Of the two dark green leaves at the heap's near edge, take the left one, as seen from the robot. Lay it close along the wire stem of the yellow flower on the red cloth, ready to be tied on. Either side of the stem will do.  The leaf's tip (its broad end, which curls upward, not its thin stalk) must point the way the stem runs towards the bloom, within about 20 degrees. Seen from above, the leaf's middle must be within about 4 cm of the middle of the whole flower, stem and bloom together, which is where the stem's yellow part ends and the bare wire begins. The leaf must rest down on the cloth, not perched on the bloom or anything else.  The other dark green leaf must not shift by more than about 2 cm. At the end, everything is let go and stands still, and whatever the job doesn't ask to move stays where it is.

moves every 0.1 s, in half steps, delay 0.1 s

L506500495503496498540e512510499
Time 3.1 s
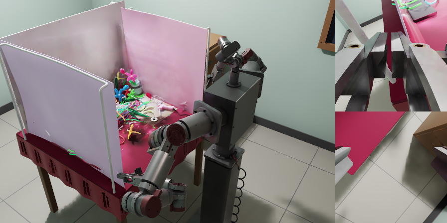C534 R570789734474595519493479597082e628746749 L442788533423534553563535569009e469733445

R501504494 L500500500500500500540
R501504494 L500500500500500500540
R502502496 L515504517503502498540
L509502513502502499538
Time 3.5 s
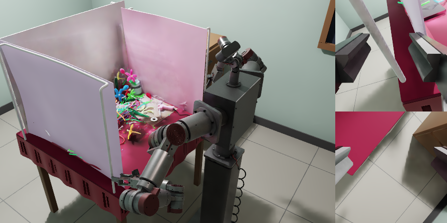C534 R570789734474595519493478597082e628746749 L439788530422534552562536570044e468731445

L508502514502500499537
L509502513500500500535
L509502513500500500534
L511500512502498499532
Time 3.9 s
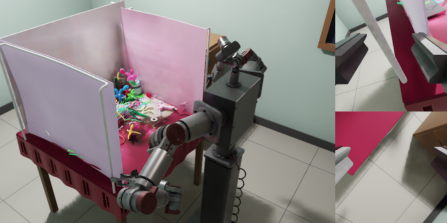C534 R570789734474595519493478597082e628746749 L438787530422534553562536569050e466729446

L508502511502498499531
L508498511502500499530
L510500510500500500528
L513504525500502500522
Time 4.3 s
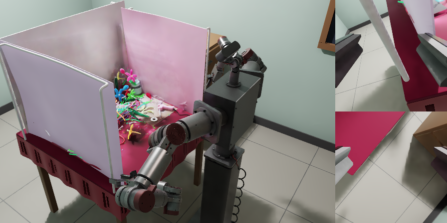C534 R570789734474595519492479597082e628746749 L438788530423535553563536568068e465727446

L496500508506496498506e501508502
L492496496
L494494495
L495496494
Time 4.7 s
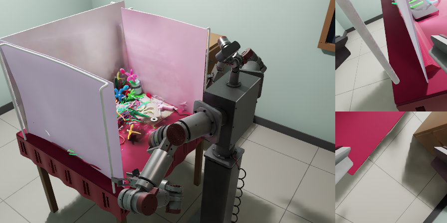C534 R570789734474595519492479597082e628746749 L440789533424535554564535568081e467731446

L495496494
L506498491503494498500e510508497
L535502487510486490500e543538494
L565504485517474483500e580568494
L581502486521468478500e605584498
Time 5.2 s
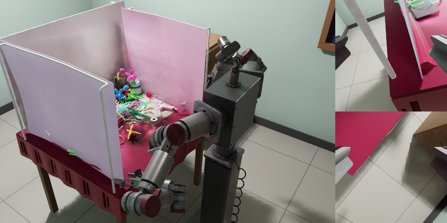C534 R570789734474595519492479597082e628746749 L444789531422536551561529574081e472735445

L575498490519470479500e599572507
L550498494514478485500e570546508
L519498496505490494500e530518503
L502500496
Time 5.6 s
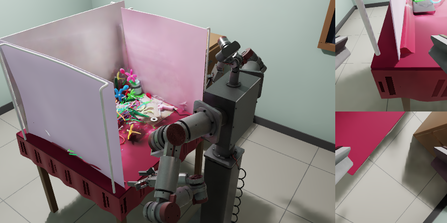C534 R570789734474595519492479597082e628746749 L457789529418540541550514586081e488747446

hold
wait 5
L500502507501500502500e500506503
L499508526502502503500e505522514
L498518551505504506500e507542527
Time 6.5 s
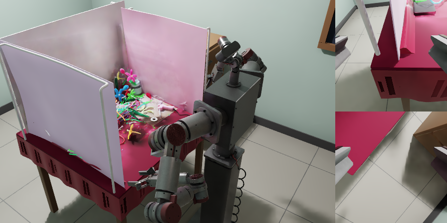C534 R570789734474595519492479597082e628746749 L457789530418540541549513586081e490750447

L494524581505506511500e513564545
L488526610507508513500e514582567
L483524636508508514500e511590586
L476516661509508513500e508594610
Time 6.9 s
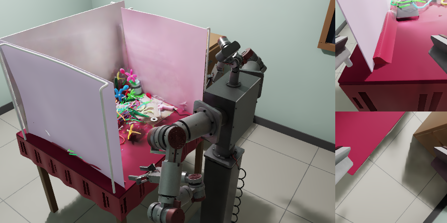C534 R570789734474595519492479597082e628746749 L456795548418533546553515583081e492762458

L473502680511508512500e505588630
L472484700511508512500e500580650
L477464710513510511500e497564663
L482442713514512509500e493544668
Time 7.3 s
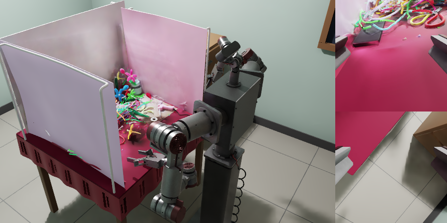C534 R570789734474595519492479597082e628746749 L451796586419523553557517580081e493779484

L489426710512512506500e493524668
L501412699512514503500e496504661
L513404681512516503500e496490644
L521406655512516503500e498480623
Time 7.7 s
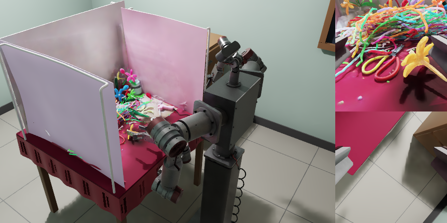C534 R570789734474595519492479597082e628746749 L450783627423515562564514575081e492784516

L525416623510514503500e502476598
L521432591506510501500e502478575
L515458551504506499500e503484545
L508480521e500494517
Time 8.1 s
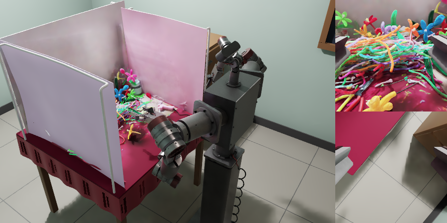C534 R570789734474595519492479597082e628746749 L454768650429511569570511570081e491780534

L502496506
hold
hold
hold
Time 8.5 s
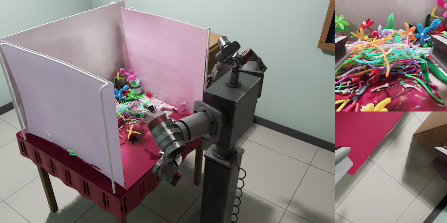C534 R570789734474595519492479597082e628746749 L454767652429511570571511570081e491779536

L502502503e498498501
L510510517499504498500e494496509
L523522535495510496500e490492517
L532532551493514493500e484486526
L539538561491516491500e480482534
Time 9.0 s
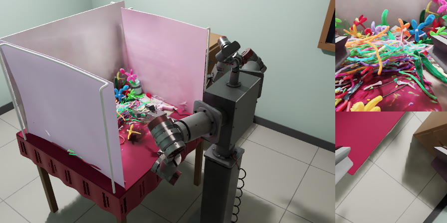C534 R570789734474595519492479597082e628746749 L457770657433514573574511566081e490778539

L541546567489516491500e477476539
L538552566486516491500e475470543
L538556566486516491500e472466547
L529560560485514489500e472462547
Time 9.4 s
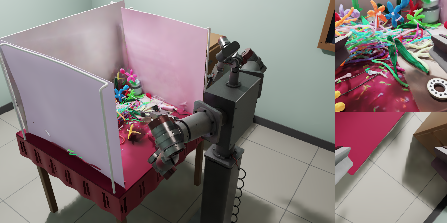C534 R570789734474595519492479597082e628746749 L466782670443526578582511556081e485772547

L517560554482510489500e472456550
L505556548482506489500e475452550
L492548540485502489500e475448548
L479542532486498488500e476446545
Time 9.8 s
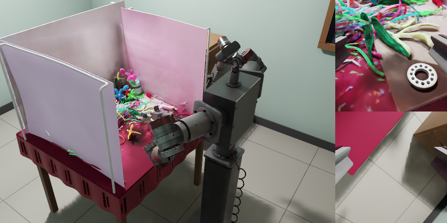C534 R570789734474595519492479597082e628746749 L469796680451542577586510550081e480763557

L466534525486494488500e478446541
L457522519489492488500e483446537
L452510515492490489500e485448533
L449502512493486490500e488450531
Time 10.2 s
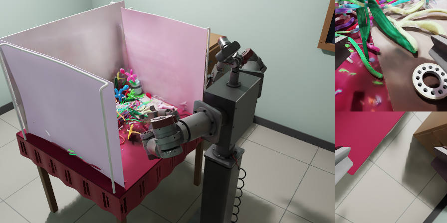C534 R570789734474595519492479597082e628746749 L463803685453553570585506552081e476753565

L451494511496486491500e493452527
L455488510500488493500e492460520
L463486507500490493500e493468515
L472488506501492494500e495476511
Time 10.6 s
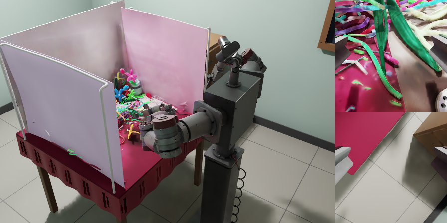C534 R570789734474595519492479597082e628746749 L453803687450558564580501560081e475744570

L482492503500494497500e497486507
L493496500e500494503
hold
hold
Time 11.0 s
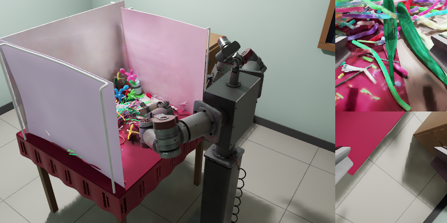C534 R570789734474595519492479597082e628746749 L449802687449559562577500563081e474741572

hold
hold
L500502503505502504460
L497506507510502507460
L496512505510502507460
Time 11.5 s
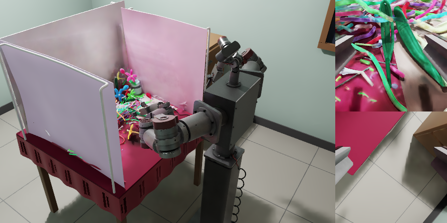C534 R570789734474595519492479597082e628746749 L450801688449556565578500563062e474742571

L498514504507502507468
L495514504505500506483
L497512502505500504493
L501508502e498496501
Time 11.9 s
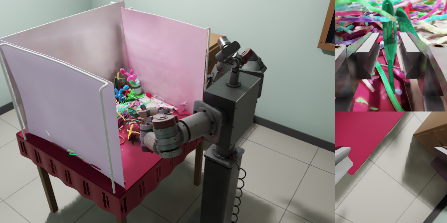C534 R570789734474595519492479597082e628746749 L448803689446550568578500563022e475745570

L498508501501500502500e498492504
L495506504502500503500
L497508502
L498508501
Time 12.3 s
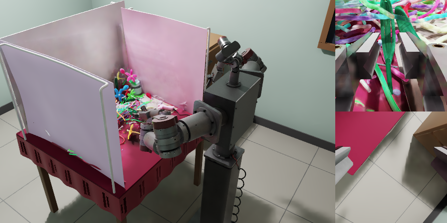C534 R570789734474595519492479597082e628746749 L448805689446548569578499562022e476745570

L498506501
L501506502501500502500
L500506500
L500508500
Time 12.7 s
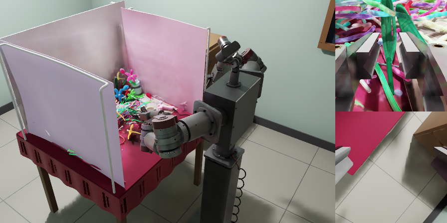C534 R570789734474595519492479597082e628746749 L448806689445547569578500562022e477746570

L500506500
L501506502e499492506
L501506502e499490506
hold
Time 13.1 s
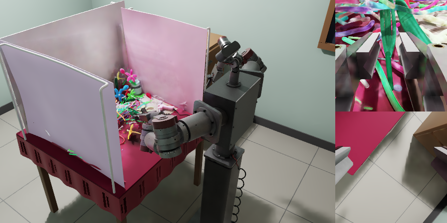C534 R570789734474595519492479597082e628746749 L448808689445547569578500562022e478746571

L498502501
L500506500
L500506500
L500504500
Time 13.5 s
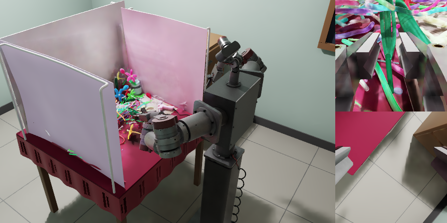C534 R570789734474595519492479597082e628746749 L448808690445547569578500562022e478746571

L500506500
L500506500
hold
hold
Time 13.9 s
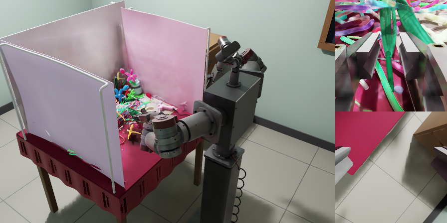C534 R570789734474595519492479597082e628746749 L448809690445547569578500562022e479746571

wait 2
L500502500
L500504500
L500502500500500500478
L500502500500500500478
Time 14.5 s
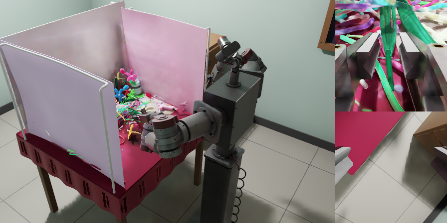C534 R570789734474595519492479597082e628746749 L448810690445547569578500562017e479746571

L500500500501500502489
L500500500500500500490
L500502500500500500491
L500500500500500500492
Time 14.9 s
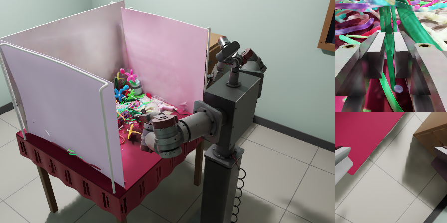C534 R570789734474595519492479597082e628746749 L448810690445547569578500562009e479746571

L500496500499500498492
L500490500496500495492
L502490499491500491492
L499488498487500489492
L500490500486500488492
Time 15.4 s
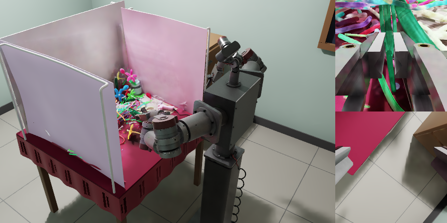C534 R570789734474595519492479597082e628746749 L449809690448553567579500562009e477744572

L500490500487500485492
L502490499490502483492e477458509
L500490497492502479492e468458503
L493484497495502479492
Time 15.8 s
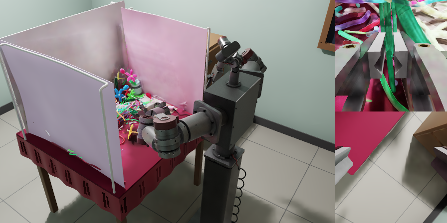C534 R570789734474595519492479597082e628746749 L449808689456565562579496561009e473737573

L495488496496502478492
L496492495496502478492
L498492494496502478492
L500492493498502480492
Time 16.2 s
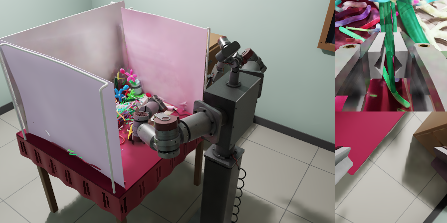C534 R570789734474595519492479597082e628746749 L449807688468574560579486559009e467732572

L497492492498502480492
L499492491496504478492
L499492491496502478492
L499492491496502478492
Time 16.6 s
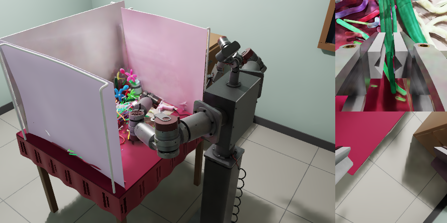C534 R570789734474595519492479597082e628746749 L450806686482579558579476557009e462729571

L500492490498502477492
L503494488496502481492
L501494484492502486492
L504494485491500494492
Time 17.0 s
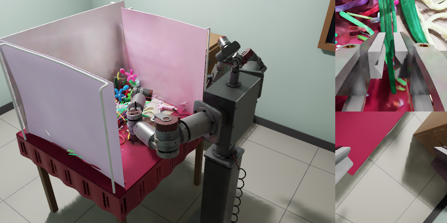C534 R570789734474595519492479597082e628746749 L449804683495583556576467556009e461727570

L511496487493500500492
L511496485491502509492
L509498481491500514492
L510496483492500516492e498478504
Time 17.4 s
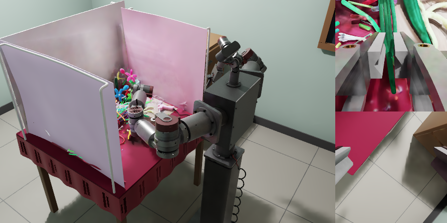C534 R570789734474595519492479597082e628746749 L452804680494586551576471558009e462724572

L510498483492502516492e501476504
L503494488494500512492
L506492491495500511492
L510492493497500510492
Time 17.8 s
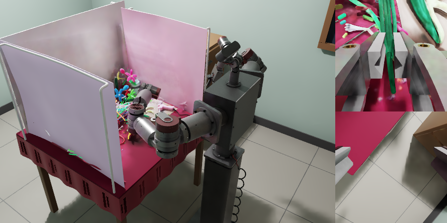C534 R570789734474595519492479597082e628746749 L454803677486588546578482559009e463721573

L510492493497500510492
L505494494497500510492
L509488491498502511492
L513482488501502514492
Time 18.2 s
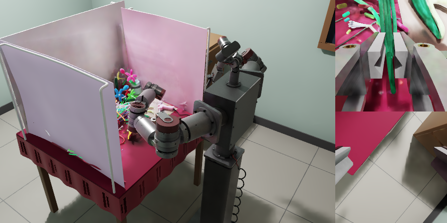C534 R570789734474595519492479597082e628746749 L456802675480588544579488560009e464719574

L512480489503502518492
L512482489507504520492
L507490493504504512492
L498496497
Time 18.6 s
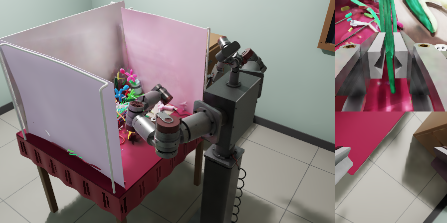C534 R570789734474595519492479597082e628746749 L460798673471584547581496558009e462717573

hold
hold
hold
L502498496500496500492e500500500
L508494484500488497492e504494502
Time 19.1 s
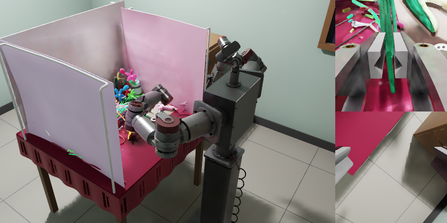C534 R570789734474595519492479597082e628746749 L459798672470583546581497559009e462717573

L518488467498478494492e509488506
L525480452494468492492e515482511
L533472439494462492492e522478514
L534464428495458494492e521474512
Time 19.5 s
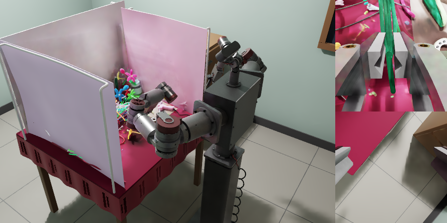C534 R570789734474595519492479597082e628746749 L462795664465586537567495574009e464714574

L530460422496456498492e523474511
L525454418497458502492e525474511
L521452420499460506492e524476510
L516450424499464508492e524476510
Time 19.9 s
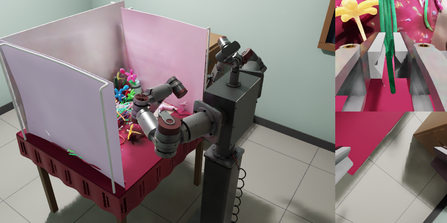C534 R570789734474595519492479597082e628746749 L467787646456587522538496592009e469709577

L511456437499472508492e521480509
L508464453500480507492e516486505
L504478472501488504492e510492503
L503490490e506496501
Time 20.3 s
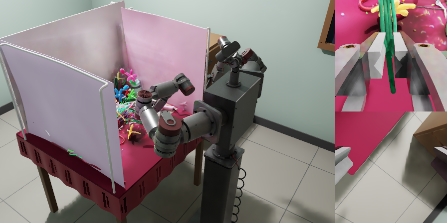C534 R570789734474595519492479597082e628746749 L469778634448584512519498598009e472706578

hold
hold
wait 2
L502512499
L502524499
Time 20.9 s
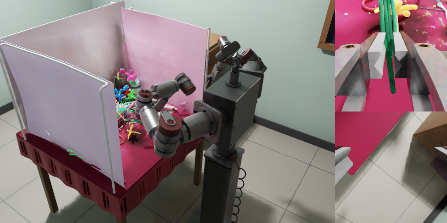C534 R570789734474595519492479597082e628746749 L470778634447584512518498598009e473706578

L500528497
L500528497
L502528499500500503492
L502528499e507504503
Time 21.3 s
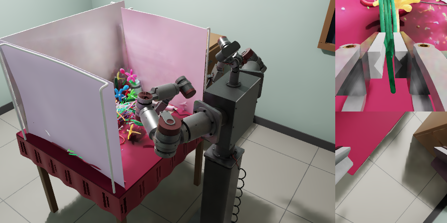C534 R570789734474595519492479597082e628746749 L470783633447584512518498598009e473708578

L502528499e503500500
L500528497
L500526500
L500528500
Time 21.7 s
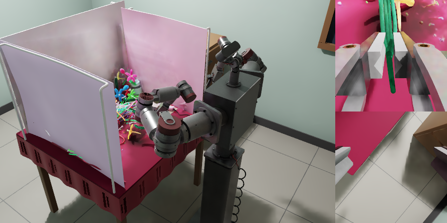C534 R570789734474595519492479597082e628746749 L471789633446584512519498598009e474710579

L502528499501500502492
L500528497
L499528498
L500528500500500503492
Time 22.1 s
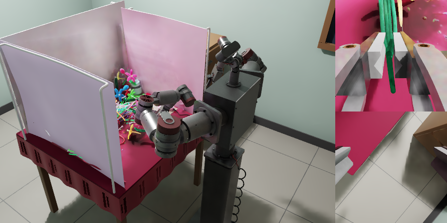C534 R570789734474595519492479597082e628746749 L471794633446583512519498598009e474713579

L500530500
L502530499
L502516499
L500516500500500503492
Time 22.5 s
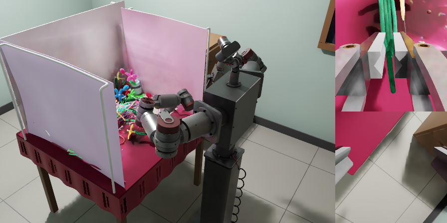C534 R570789734474595519492479597082e628746749 L470800633445582512519498598009e475716579

L498520501
L502518499
L497514500
L497516502501500502492
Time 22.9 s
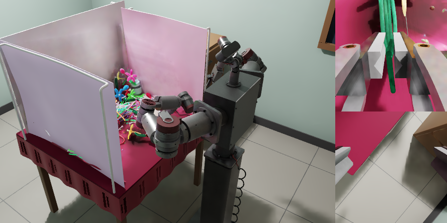C534 R570789734474595519492479597082e628746749 L470803633444582512519498598009e476718579

L497516502
L496514501
L494512502
L494512502
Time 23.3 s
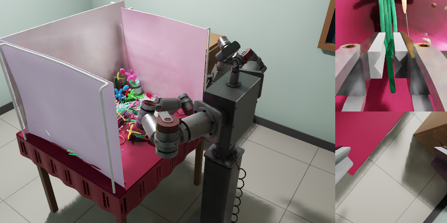C534 R570789734474595519492479597082e628746749 L470806633443581513519498598009e476720579

L496508501
L496506501
L496506501
L494506499
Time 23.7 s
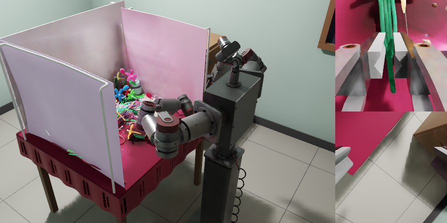C534 R570789734474595519492479597082e628746749 L469807634443581513519497598009e476721579

L494506499
L496504501
L496504501
L496504501
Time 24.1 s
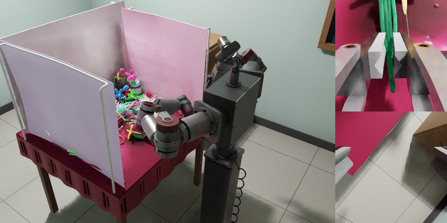C534 R570789734474595519492479597082e628746749 L468808634443581513519497598008e476721579

L496504501
L496504501
L497504500
L496504501
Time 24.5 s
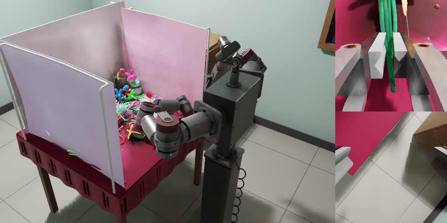C534 R570789734474595519492479597082e628746749 L467809634443581513519497598008e475722579

L497504500
L497502500
L496502501
L494504499
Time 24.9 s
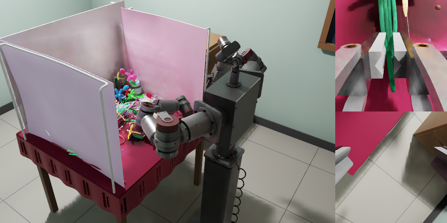C534 R570789734474595519492479597082e628746749 L466809634443581513518497598007e475722578

L494504499
L496502501
L496502501
L497504500
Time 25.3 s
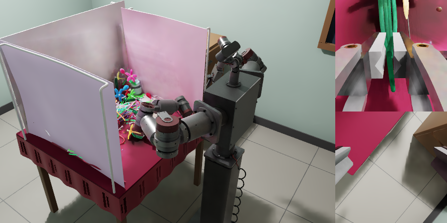C534 R570789734474595519492479597082e628746749 L465809634443581513518497598007e474722578

hold
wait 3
L500500500501500502514
L500500500501500502507
hold
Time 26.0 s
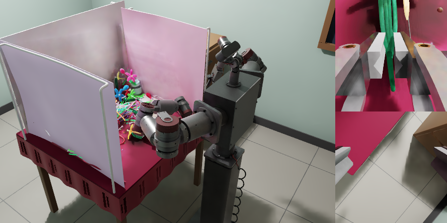C534 R570789734474595519492479597082e628746749 L465810634442581513519497598012e474722578

hold
hold
hold
L500498497500500500504
L499498496
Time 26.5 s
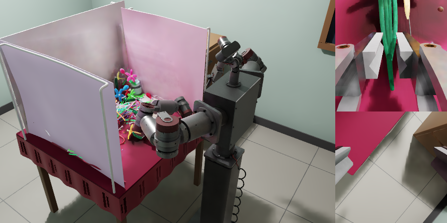C534 R570789734474595519492479597082e628746749 L465810634443581513519497598015e474722578

L498490497
L499484498499500498500
L500476500
L500472500500500497500
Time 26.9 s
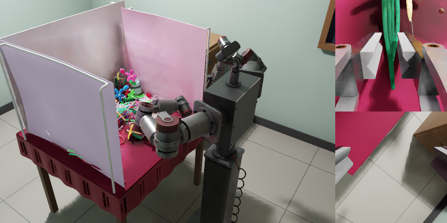C534 R570789734474595519492479597082e628746749 L465808633443581513518498598017e473721578

L501470502
L501470502499498498500
L501482502
L501480502500500497500
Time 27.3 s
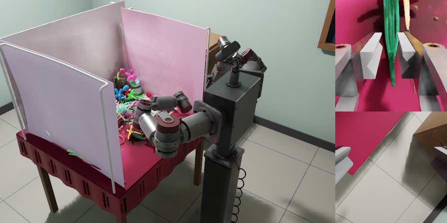C534 R570789734474595519492479597082e628746749 L465803633444582512518498598017e472718578

L502474499
L500482500
L501484502499500498512
L503476500499500496512
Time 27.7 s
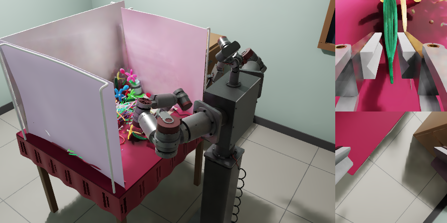C534 R570789734474595519492479597082e628746749 L466799633445583512518498598019e471715578

L500482500500500497508
L500480500499500498514
L503474500499500498513
L501482502502500499508
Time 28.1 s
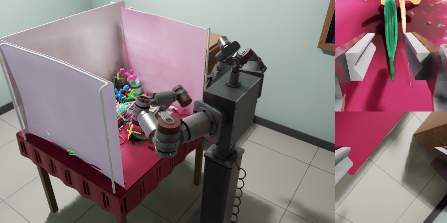C534 R570789734474595519492479597082e628746749 L466795633447584511518498598036e470713577

L498494501
hold
hold
hold
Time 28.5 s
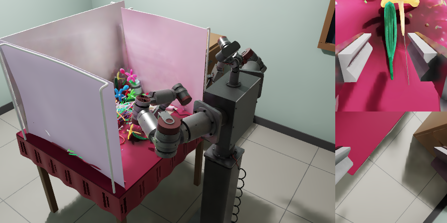C534 R570789734474595519492479597082e628746749 L466793633448584512518498598040e470712577

hold
hold
hold
hold
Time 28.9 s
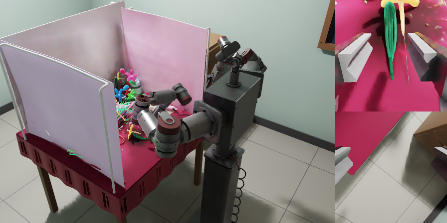C534 R570789734474595519492479597082e628746749 L466793633448584512518498598040e470712577

hold
hold
hold
hold
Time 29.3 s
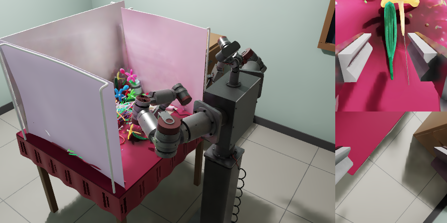C534 R570789734474595519492479597082e628746749 L466793633448584512518498598040e470712577

hold
hold
hold
hold
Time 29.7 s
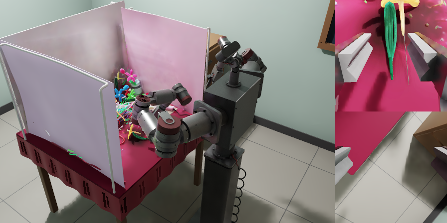C534 R570789734474595519492479597082e628746749 L466793633448584512518498598040e470712577

done
